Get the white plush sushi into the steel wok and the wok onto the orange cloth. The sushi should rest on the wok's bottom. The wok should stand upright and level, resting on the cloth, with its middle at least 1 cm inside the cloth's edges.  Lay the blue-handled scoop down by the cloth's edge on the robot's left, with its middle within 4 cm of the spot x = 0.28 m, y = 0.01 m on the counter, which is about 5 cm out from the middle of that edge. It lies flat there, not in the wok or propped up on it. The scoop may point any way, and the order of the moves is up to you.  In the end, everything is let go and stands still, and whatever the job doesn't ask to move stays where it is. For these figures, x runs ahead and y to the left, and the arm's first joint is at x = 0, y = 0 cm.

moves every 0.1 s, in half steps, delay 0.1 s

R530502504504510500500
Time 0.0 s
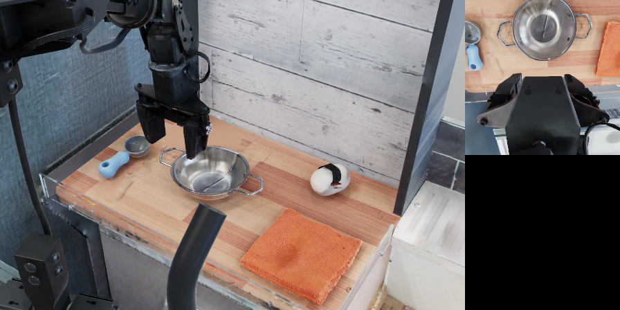C540 R478609392506600494419508558051

R563504512508520495500
R551502509506518498500
R555504512506518496500
R571504515508524495500
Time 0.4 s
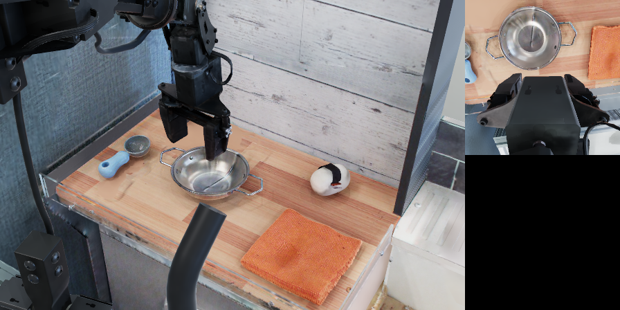C540 R485609392507600496425508565051

R577504515508526495500
R579504513508526495500
R579506515508526493500
R577506513508526493500
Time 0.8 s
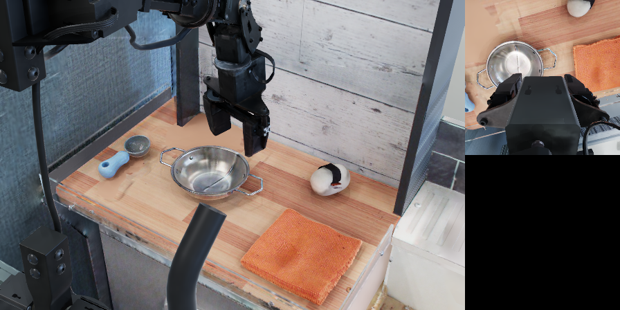C540 R499609396508600499437506577051

R577506513508526493500
R581506513507528492500
R579508511506526494500
R567518508506522494500
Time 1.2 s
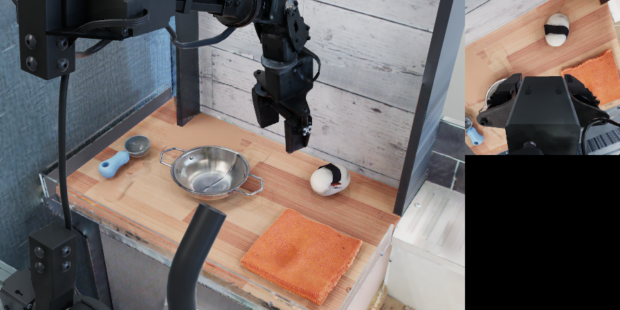C540 R512609399511599503453503588051

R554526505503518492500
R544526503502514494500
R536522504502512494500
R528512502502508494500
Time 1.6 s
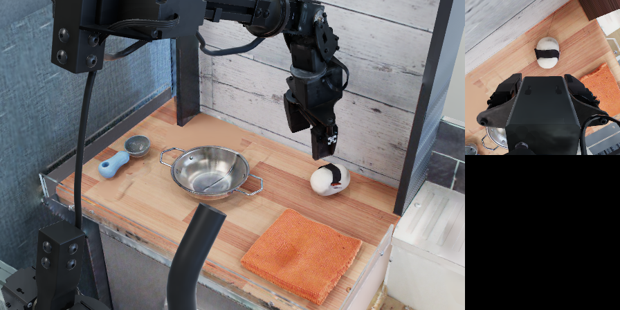C540 R520613401514599504464501593051

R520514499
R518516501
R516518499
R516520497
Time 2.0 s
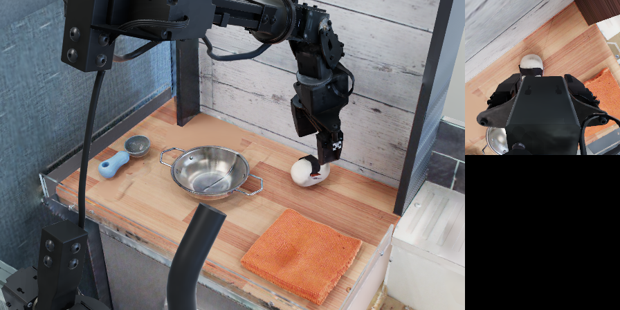C540 R522616402515599504466501594051

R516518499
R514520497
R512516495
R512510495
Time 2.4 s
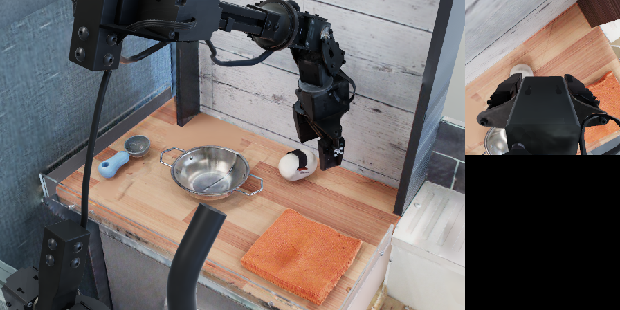C540 R523618403515599505466501594051

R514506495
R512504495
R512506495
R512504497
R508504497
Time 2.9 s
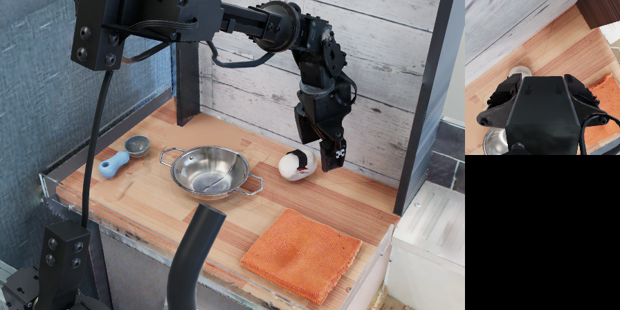C540 R524619402516599505466501594051

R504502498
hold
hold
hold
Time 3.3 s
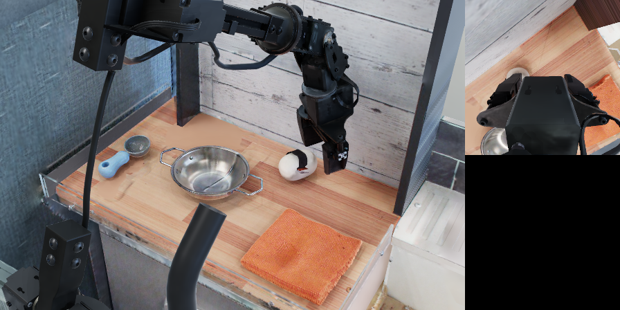C540 R524619402516599504466501594051

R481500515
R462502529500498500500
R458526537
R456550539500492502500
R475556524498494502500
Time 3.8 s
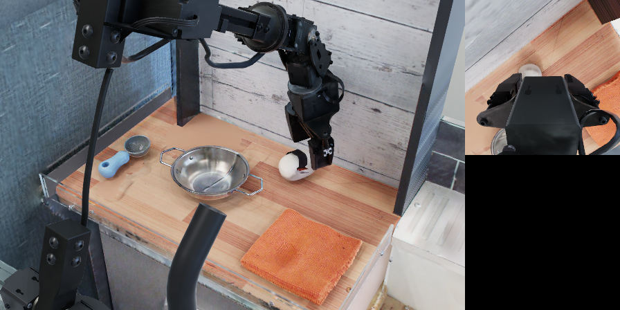C540 R520622407517598505467501594051

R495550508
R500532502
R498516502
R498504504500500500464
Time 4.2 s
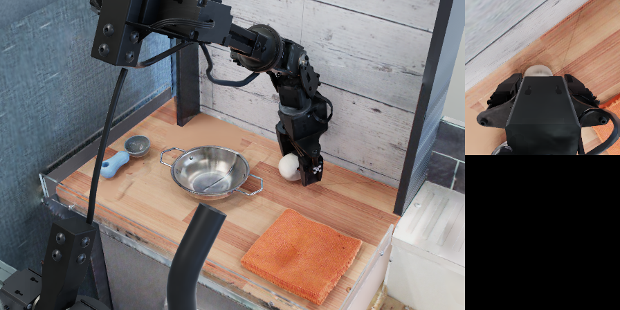C540 R519630409517598505466501594051

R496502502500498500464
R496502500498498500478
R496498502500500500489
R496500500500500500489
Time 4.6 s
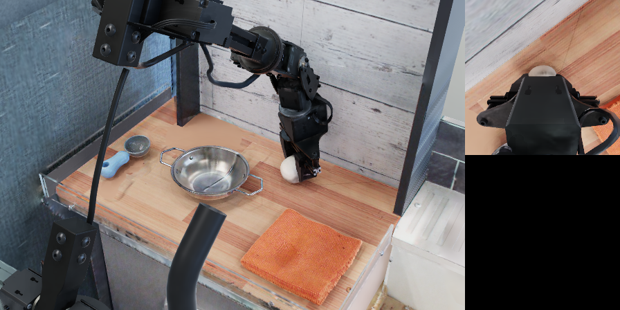C540 R519631409517598505466501594027

R496500502500498500489
R496478500
R492456499
R488434497
R484414499
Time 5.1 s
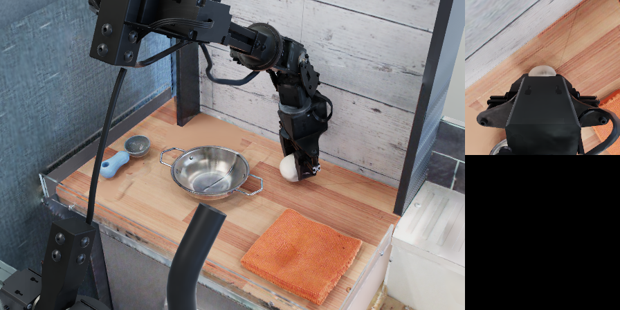C540 R518628408516599503467503594027

R488442501
R492478505
R494492504
R494496504
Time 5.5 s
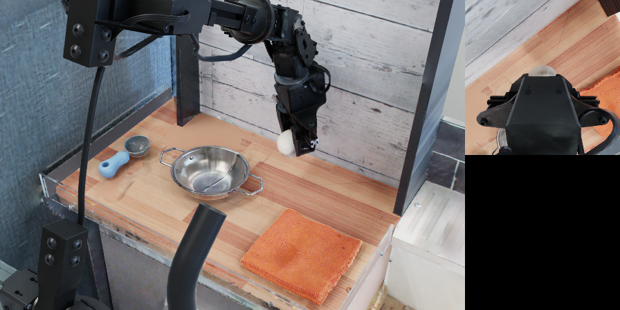C540 R517619407517598503467503594027

R494498502
R496498502
R496498502
hold
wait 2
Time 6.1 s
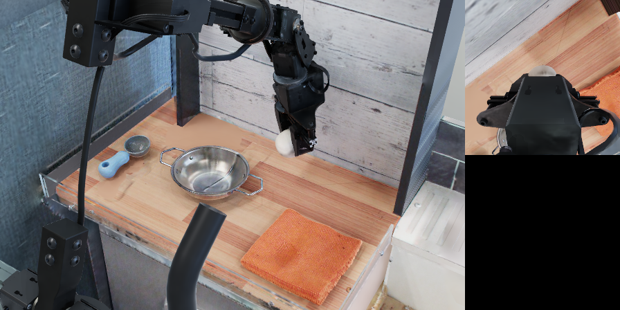C540 R516619407517599503466503594027

hold
R478500499500510500490
R456502495498520500490
R439502492498526500490
R435502486498530500490
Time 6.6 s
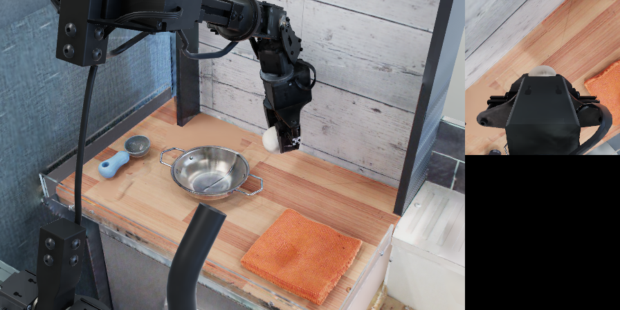C540 R511618408516599503476501597027

R437502484498532498490
R437502486498532498490
R437508486498530498490
R439512486496532498490
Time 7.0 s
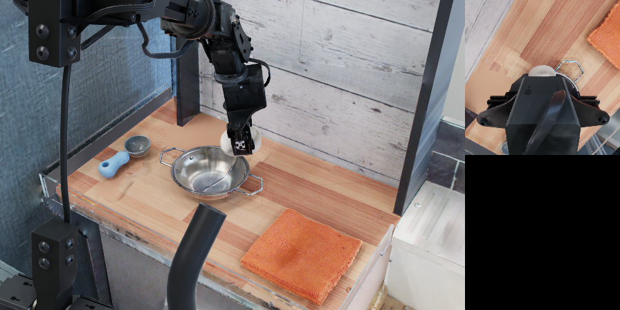C540 R499619407516599499502501600027

R455534487496528498490
R469552490498522498490
R487556489498512498490
R497552492
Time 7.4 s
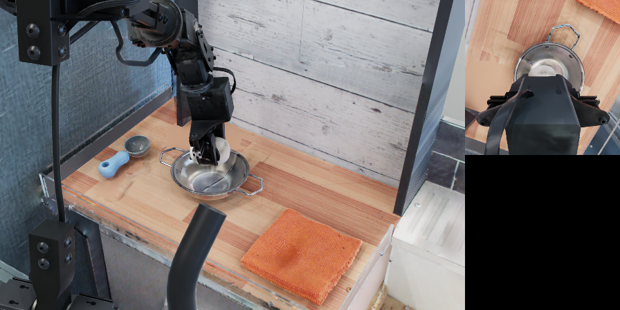C540 R491623406516599496521500598027

R501536492
R501522492
R502512494498502500519
R504508494498502500519
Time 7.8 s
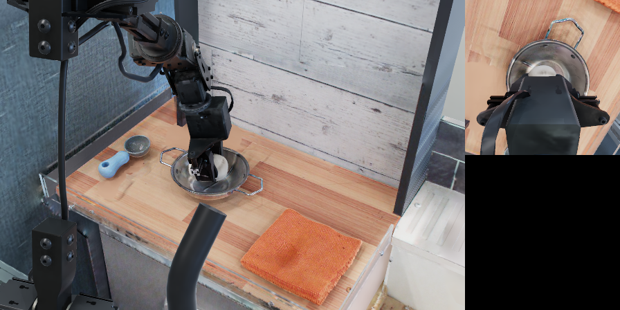C540 R490628405516599495521501598029

R502508494498502498512
R502506496
R504506496
R504504494
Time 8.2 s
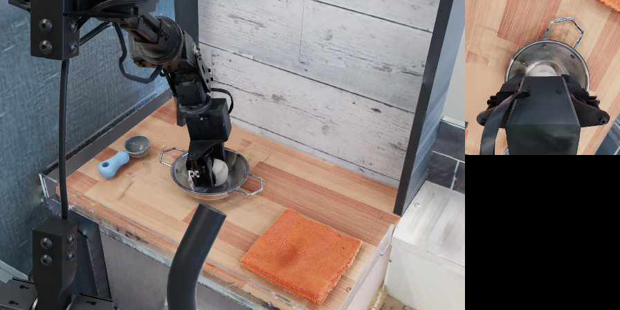C540 R490629405516599495522502598044

R502504496
R500482498
R500462498
R500444500
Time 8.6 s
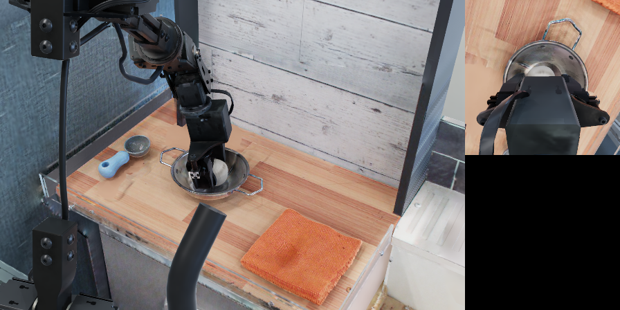C540 R491629404516598493522504597044

R500432504
R501454508
R499480508
R498492504
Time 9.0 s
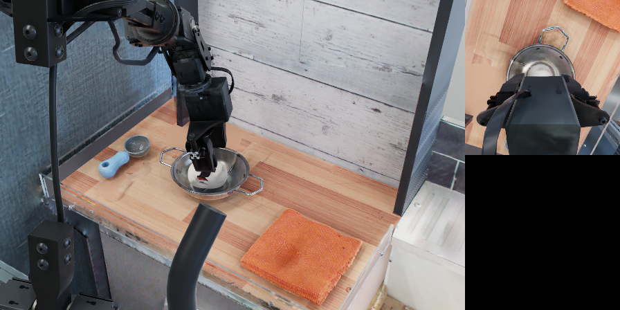C540 R491621403517598492523504597044

R496494504
R498494504
R498494504
R498496504
R498498502
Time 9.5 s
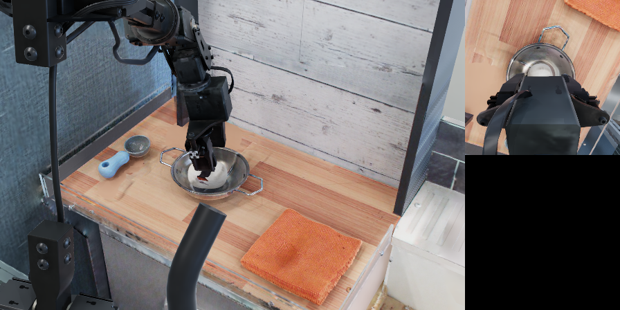C540 R491621403517598492522504597044

R500498502
hold
R495500480510498505489
R491502460521498509489
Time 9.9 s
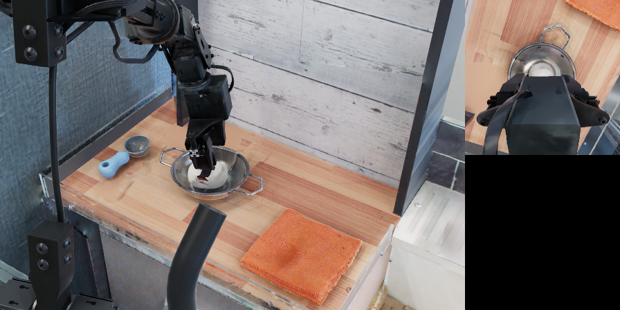C540 R490620404516599494521502598042

R492506436527500512493
R495510426529500514500
R498530442525502512500
R502548464523504509500
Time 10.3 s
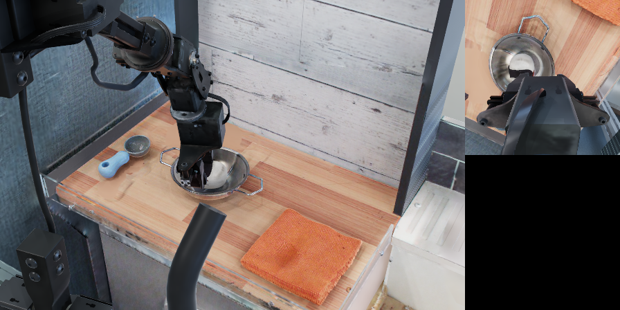C540 R487620394507599515518484597033

R503552482510504505500
R505548490
R504536496
R502526494
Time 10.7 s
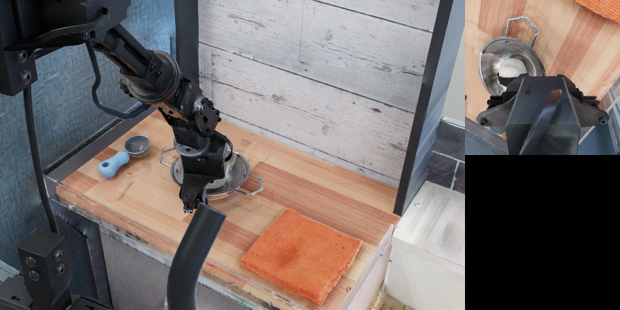C540 R488627393504597525519475595033

R502514494498502500468
R501510492498502500468
R502506494498502500483
R501506492
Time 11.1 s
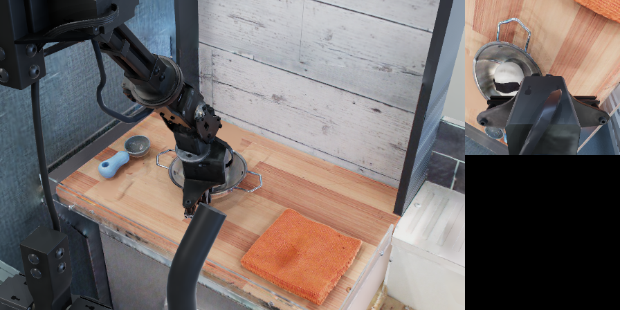C540 R488628393504597524519475595006

R499508492
R500506494
R499490492
R500472494
R500450496
R504434502
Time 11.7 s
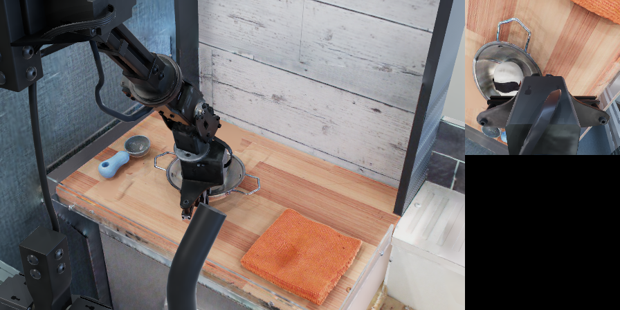C540 R487627391502598520520480596006

R506452506
R509476511506500496496
R506492506
R506492506
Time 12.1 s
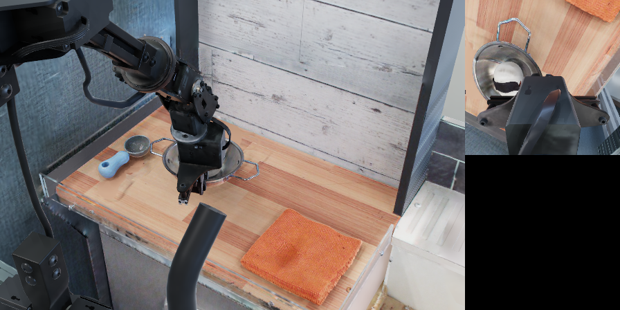C540 R487621391502598520520480596006

R504492506
R504492506
R504494504
R502496502
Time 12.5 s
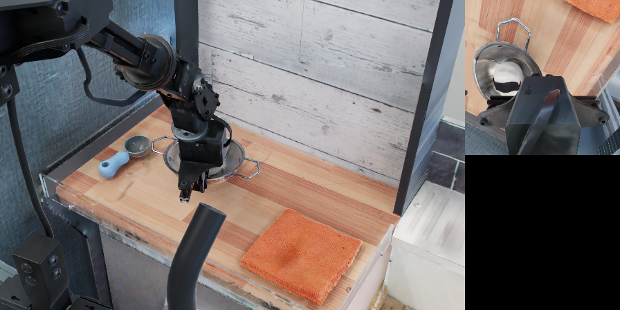C540 R487621391502598520520480596006

hold
hold
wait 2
R517500485500496500496
R534502470500488500496
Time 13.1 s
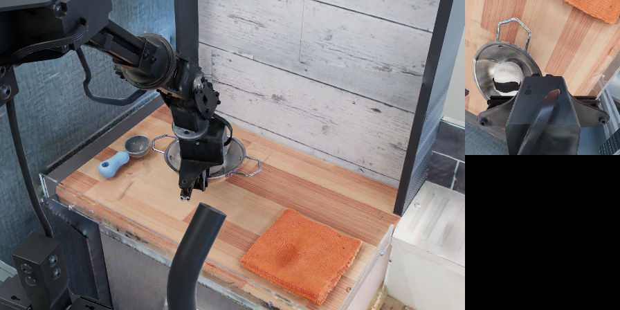C540 R488620391503598521518479596006

R545504455500484502496
R549506449500480504496
R541508453498486504496
R541508453498486504496
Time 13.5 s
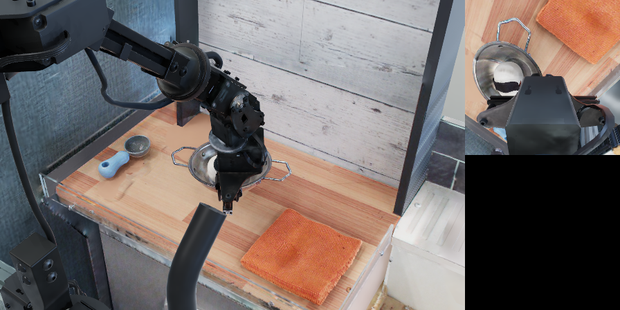C540 R498619385501597523503477597006

R543508449498480504496
R545508451500484504496
R545508451500484504496
R551506455500480502496
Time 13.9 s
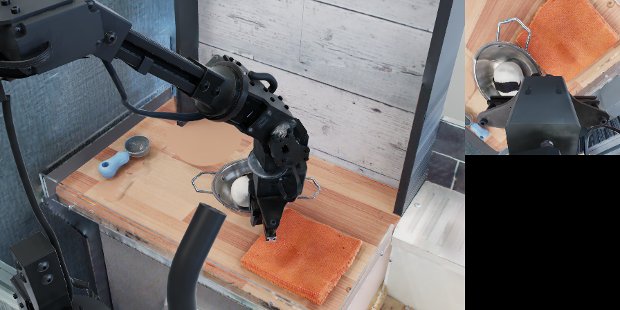C540 R506619375497597523487477596006

R549506457500482502496
R545514459502484504496
R547522457502484504496
R534520470500492504496
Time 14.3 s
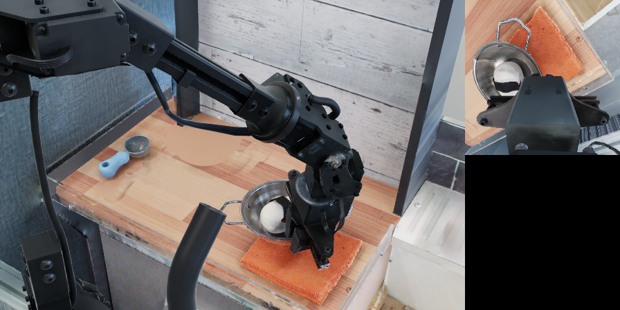C540 R516620365494597522471477593006

R513528487
R504538496
R500534500
R496522500
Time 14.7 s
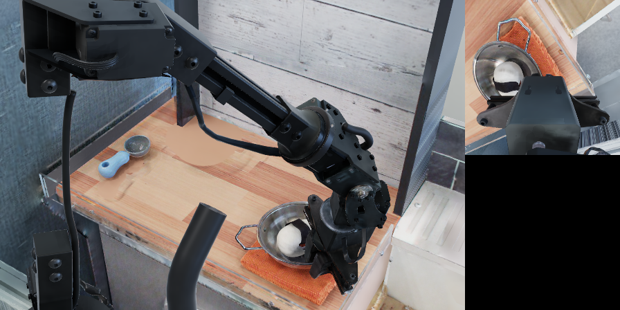C540 R520625362492597521469477592006

R494512502502500502514
R494508500502500502514
R494506500502500502510
R496506500
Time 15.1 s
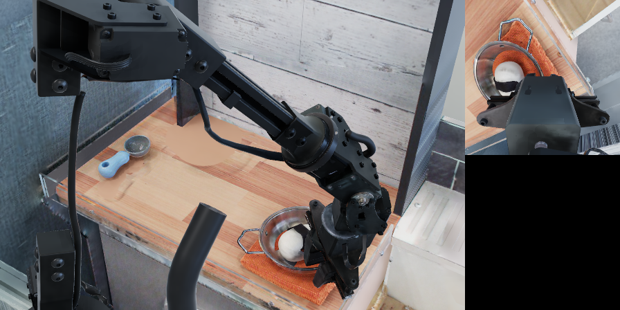C540 R520626362492597522469477592017

R496506500
R496506500
R496504500
R498482496
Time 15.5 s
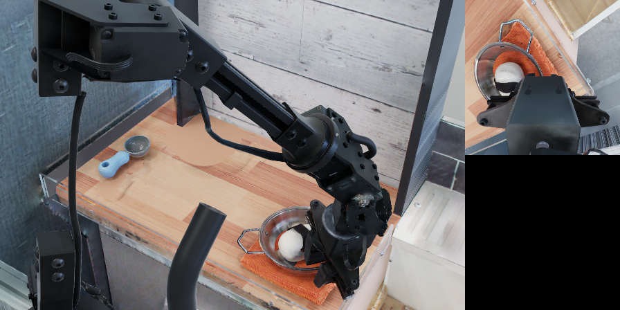C540 R520626363492597523470476592018

R499462492
R501440492
R504424494
R510448497
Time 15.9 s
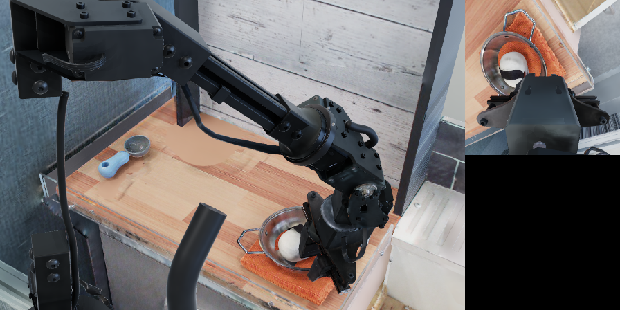C540 R518620361488597523471475592018

R508480499
R502494498
R502496498
R502496498
R502498496
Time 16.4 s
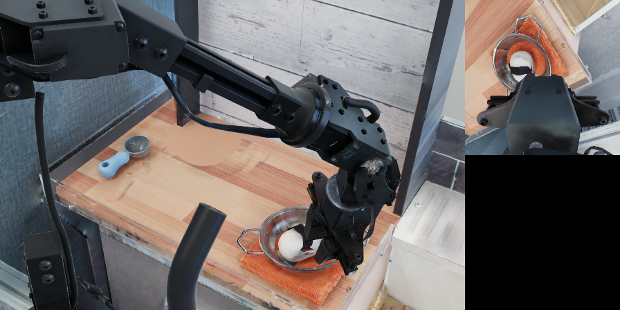C540 R519616361490597523470475592018

hold
hold
hold
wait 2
R477498520496494498520
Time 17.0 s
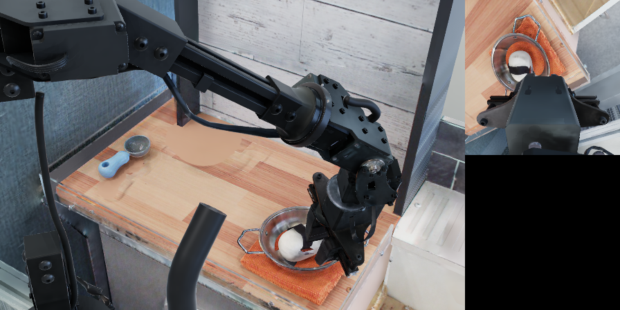C540 R520616361490597523470475592018

R454498539494488496520
R462498533498486498511
R456502533498486498500
R446504540494486498500
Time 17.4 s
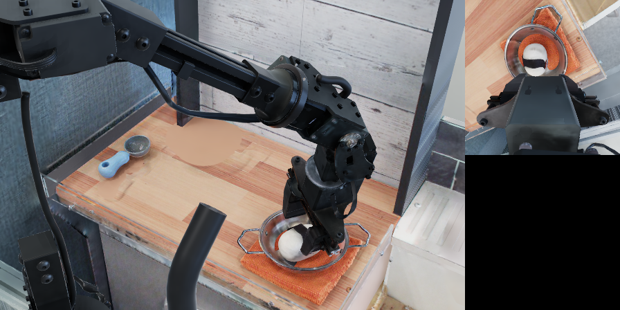C540 R514615366490598520466478591038

R433502548494480498500
R456502531498486498500
R458502529498486498500
R446502540494486496500
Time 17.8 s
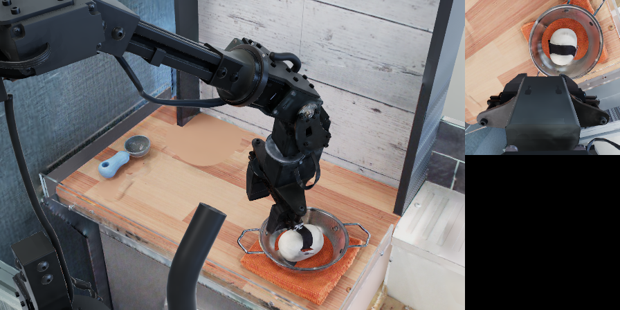C540 R505615373490598515458482589038

R435504548494480496500
R456504529498484498500
R458504527498486498500
R446502538496486496500
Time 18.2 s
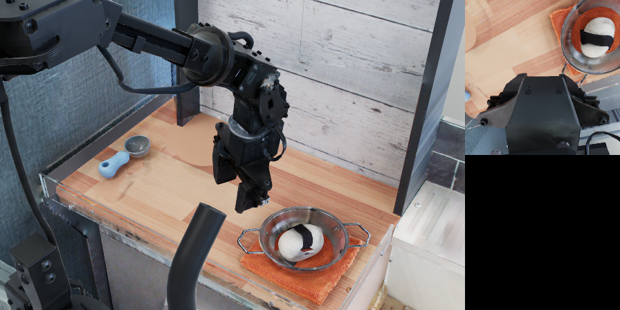C540 R496615380491599511451486586038

R433502548494480496500
R456502531498484498500
R460498533500486498500
R451500541496486496500
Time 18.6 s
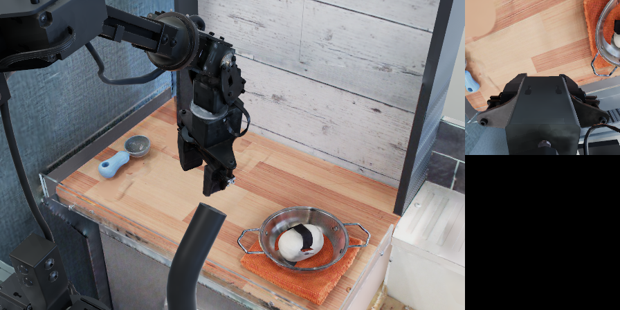C540 R487614386493599508444489582038

R437500550496480496500
R456504529496484498500
R458502529496486498500
R448500537494486496500
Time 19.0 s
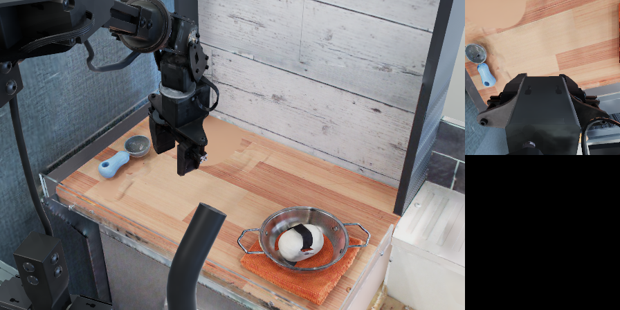C540 R478614393495600506437492578038

R437502548496480496500
R458504529498486498500
R458504527496488498500
R446502538496486496500
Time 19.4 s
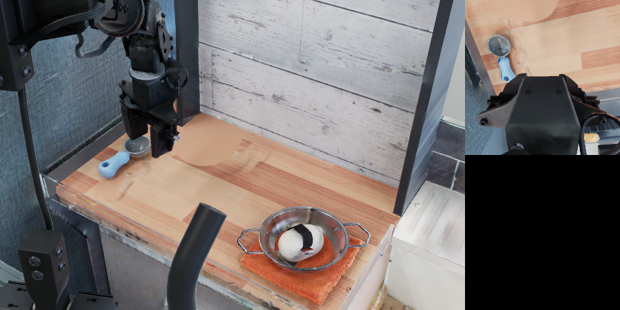C540 R470613400497600503431496572038

R437502546496480496500
R456504529496486498500
R467516520498488498500
R471524518496490496500
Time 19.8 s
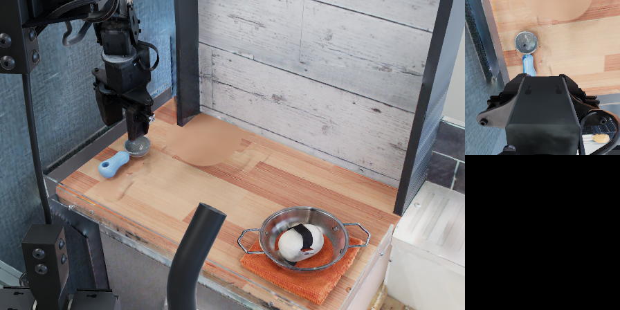C540 R461614407499600501425499566038

R469526520496488496500
R473522516498490498500
R483512509500494498500
R490514503
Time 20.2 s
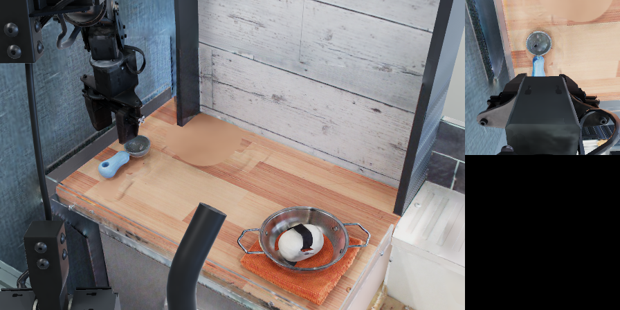C540 R457618410501600498422502563038

R492518501
R494520500
R494520498
R494520498
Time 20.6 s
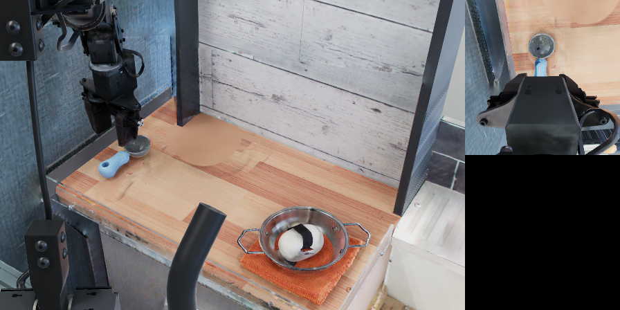C540 R456620411502600499422502562038

R494520496
R494516496
R494512494
R493510492
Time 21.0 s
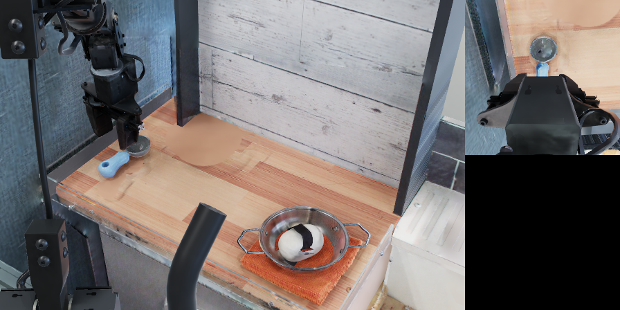C540 R456621412502600500422501562038

R496508494
R496508494
R494508494
R496506496
R498504498
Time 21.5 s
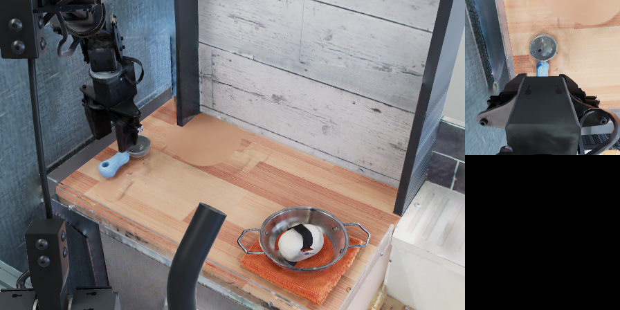C540 R456622411502600499421502562038

hold
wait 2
R498520500
R498538502
R500544498
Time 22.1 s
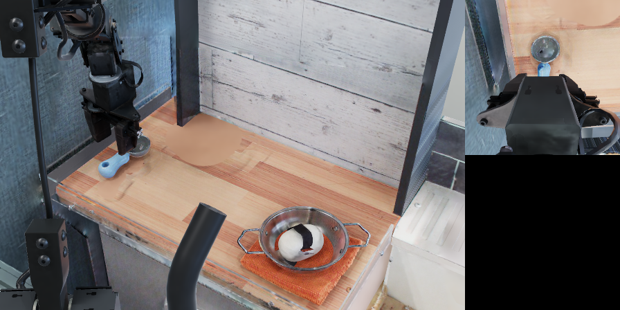C540 R456625412502600500421501562038

R500540498
R500526500
R500516498
R502506498498500500471
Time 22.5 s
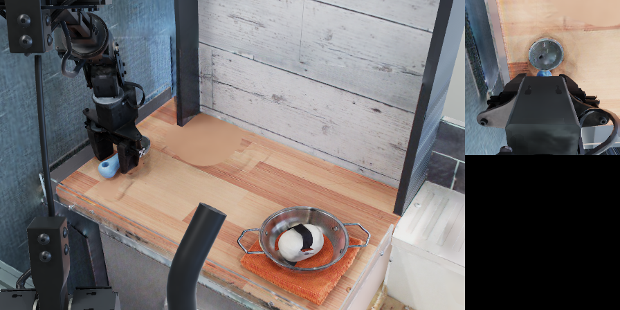C540 R456632411502600499421502561038

R500500500498500500471
R500500500500500500483
R500500500500500500489
R502500500500500500489
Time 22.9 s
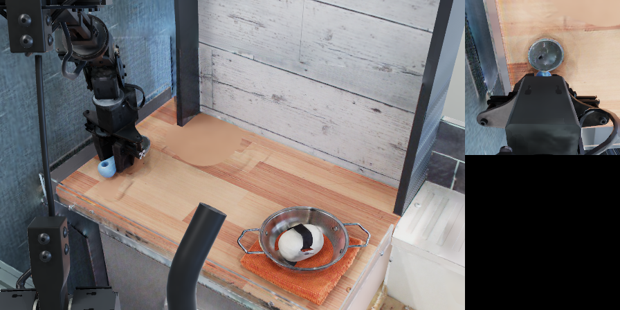C540 R456632411502600499421502561021

R502500500500500500489
R500484500
R500468500
R500448502
R498434504
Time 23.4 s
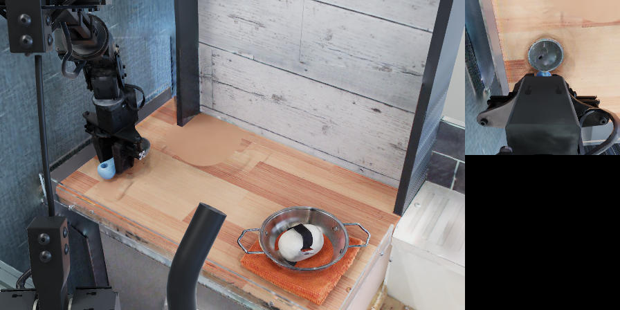C540 R456631410502600495421504561021

R501452508
R499478510506500502490
R498492504
R498494506
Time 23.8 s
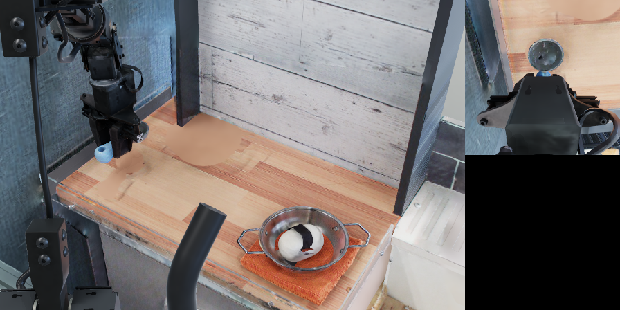C540 R456624410502600496421504562021

R498494506
R498494506
R498494504
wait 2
R519498489
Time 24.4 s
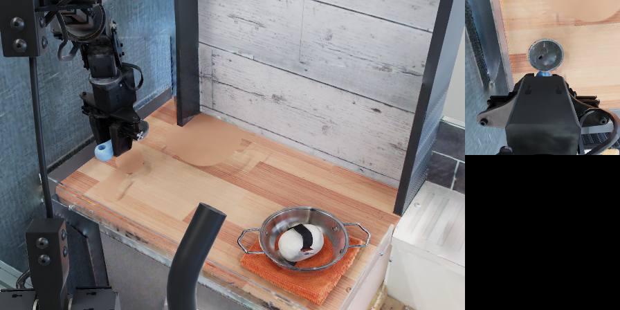C540 R456624410502600496421504562021

R539500475
R554502464
R565506456
R556504462
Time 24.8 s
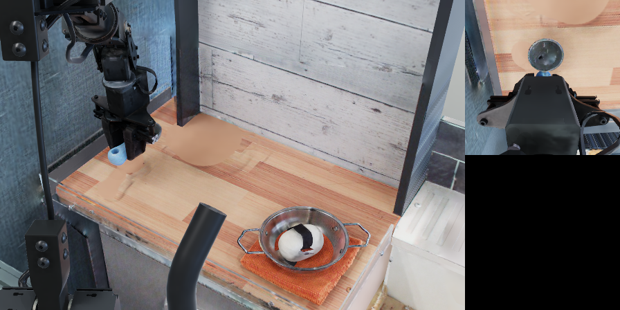C540 R462623406503600497420504560021

R554504462
R558504460
R561504458
R561506456
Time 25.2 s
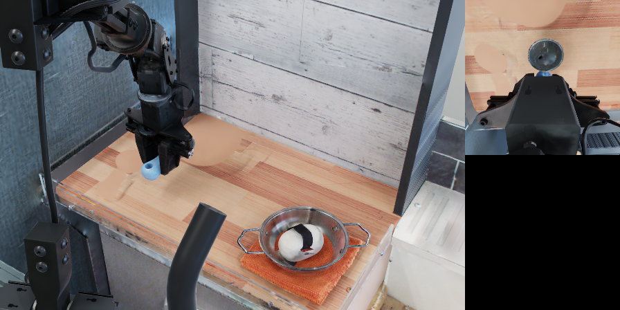C540 R474623399503600497420504559021

R561506456
R559504458
R555520458
R554534460
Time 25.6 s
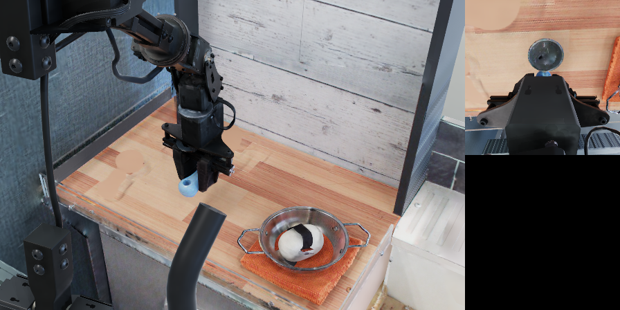C540 R486624392503600498420503559021

R534528470
R513532481
R503542490
R499536490
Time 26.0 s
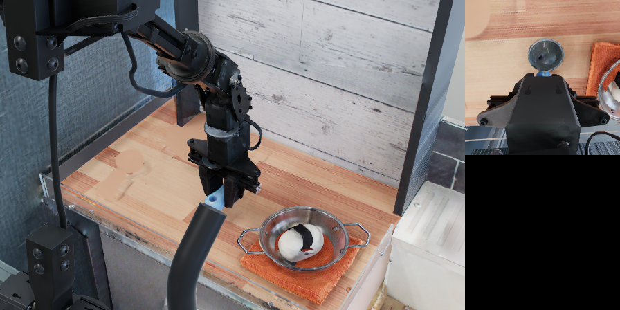C540 R492627389504600500420503560021

R499524490
R499514492498502502515
R499510492498502502515
R498508494500502502510
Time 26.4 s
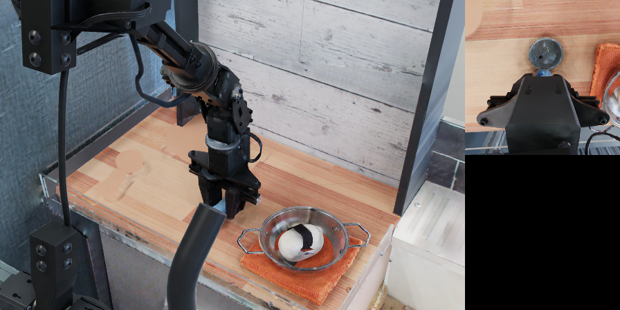C540 R492631389503600499420503560028

R497506492
R497506492
R499506492
R499506492
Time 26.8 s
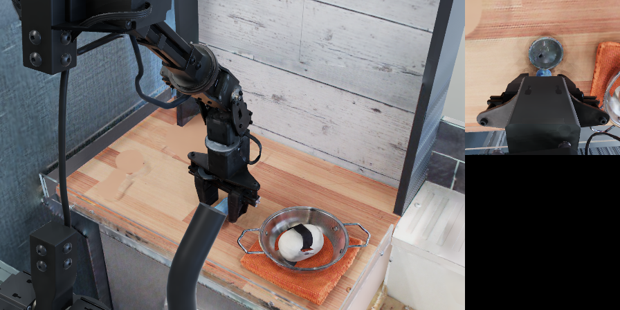C540 R492631388503600499421502561034

R500484496
R498464498
R500442500
R502422506
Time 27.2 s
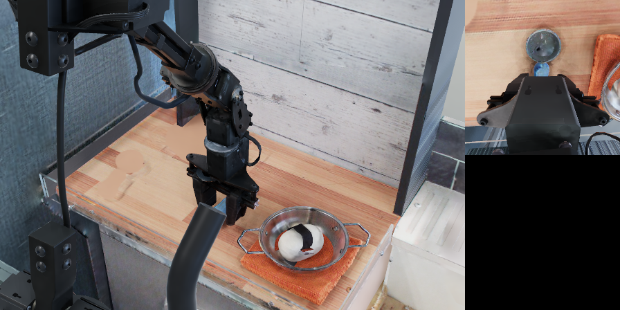C540 R491629386501600496421503561034

R505422508
R505428510
R505456508
R505480508
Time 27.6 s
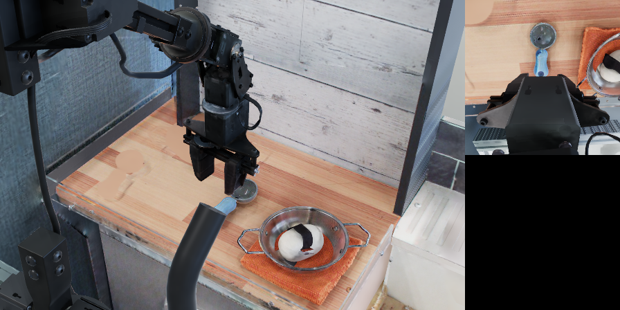C540 R491617386501600496421503561034

R502492502
R502492502
R502494502
R502492504
R502494504
R502496502
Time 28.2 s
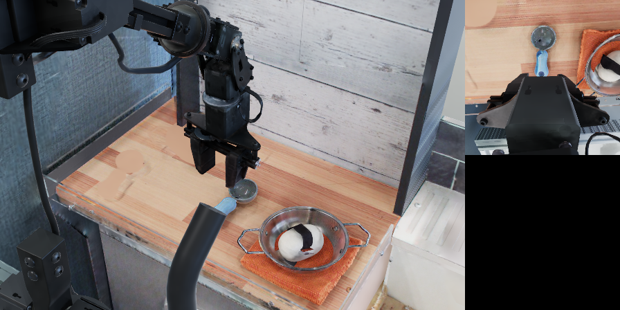C540 R492615387501600497421503561034

hold
hold
hold
hold
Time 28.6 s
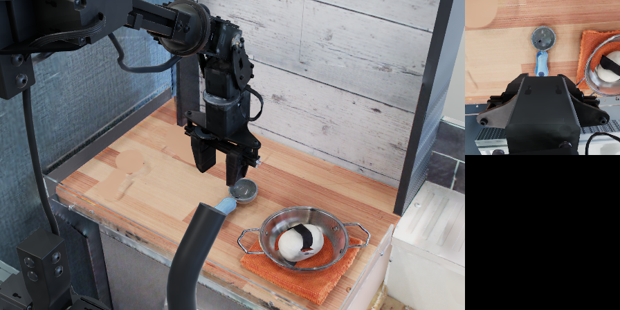C540 R492615387501600497421503561034

hold
hold
hold
hold
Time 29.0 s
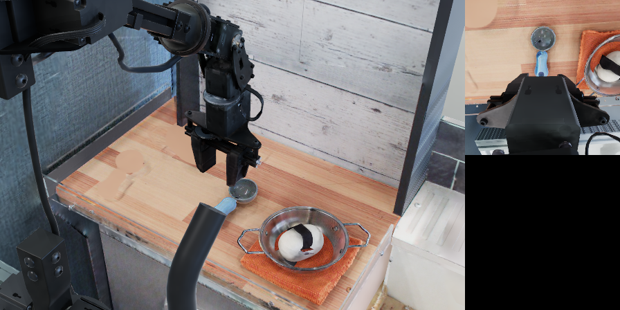C540 R492615387501600497421503561034

hold
hold
hold
hold
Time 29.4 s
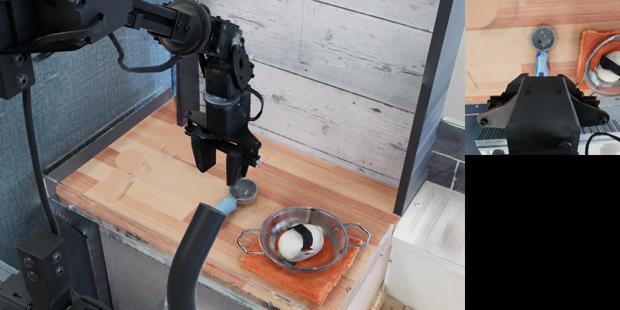C540 R492615387501600497421503561034

done
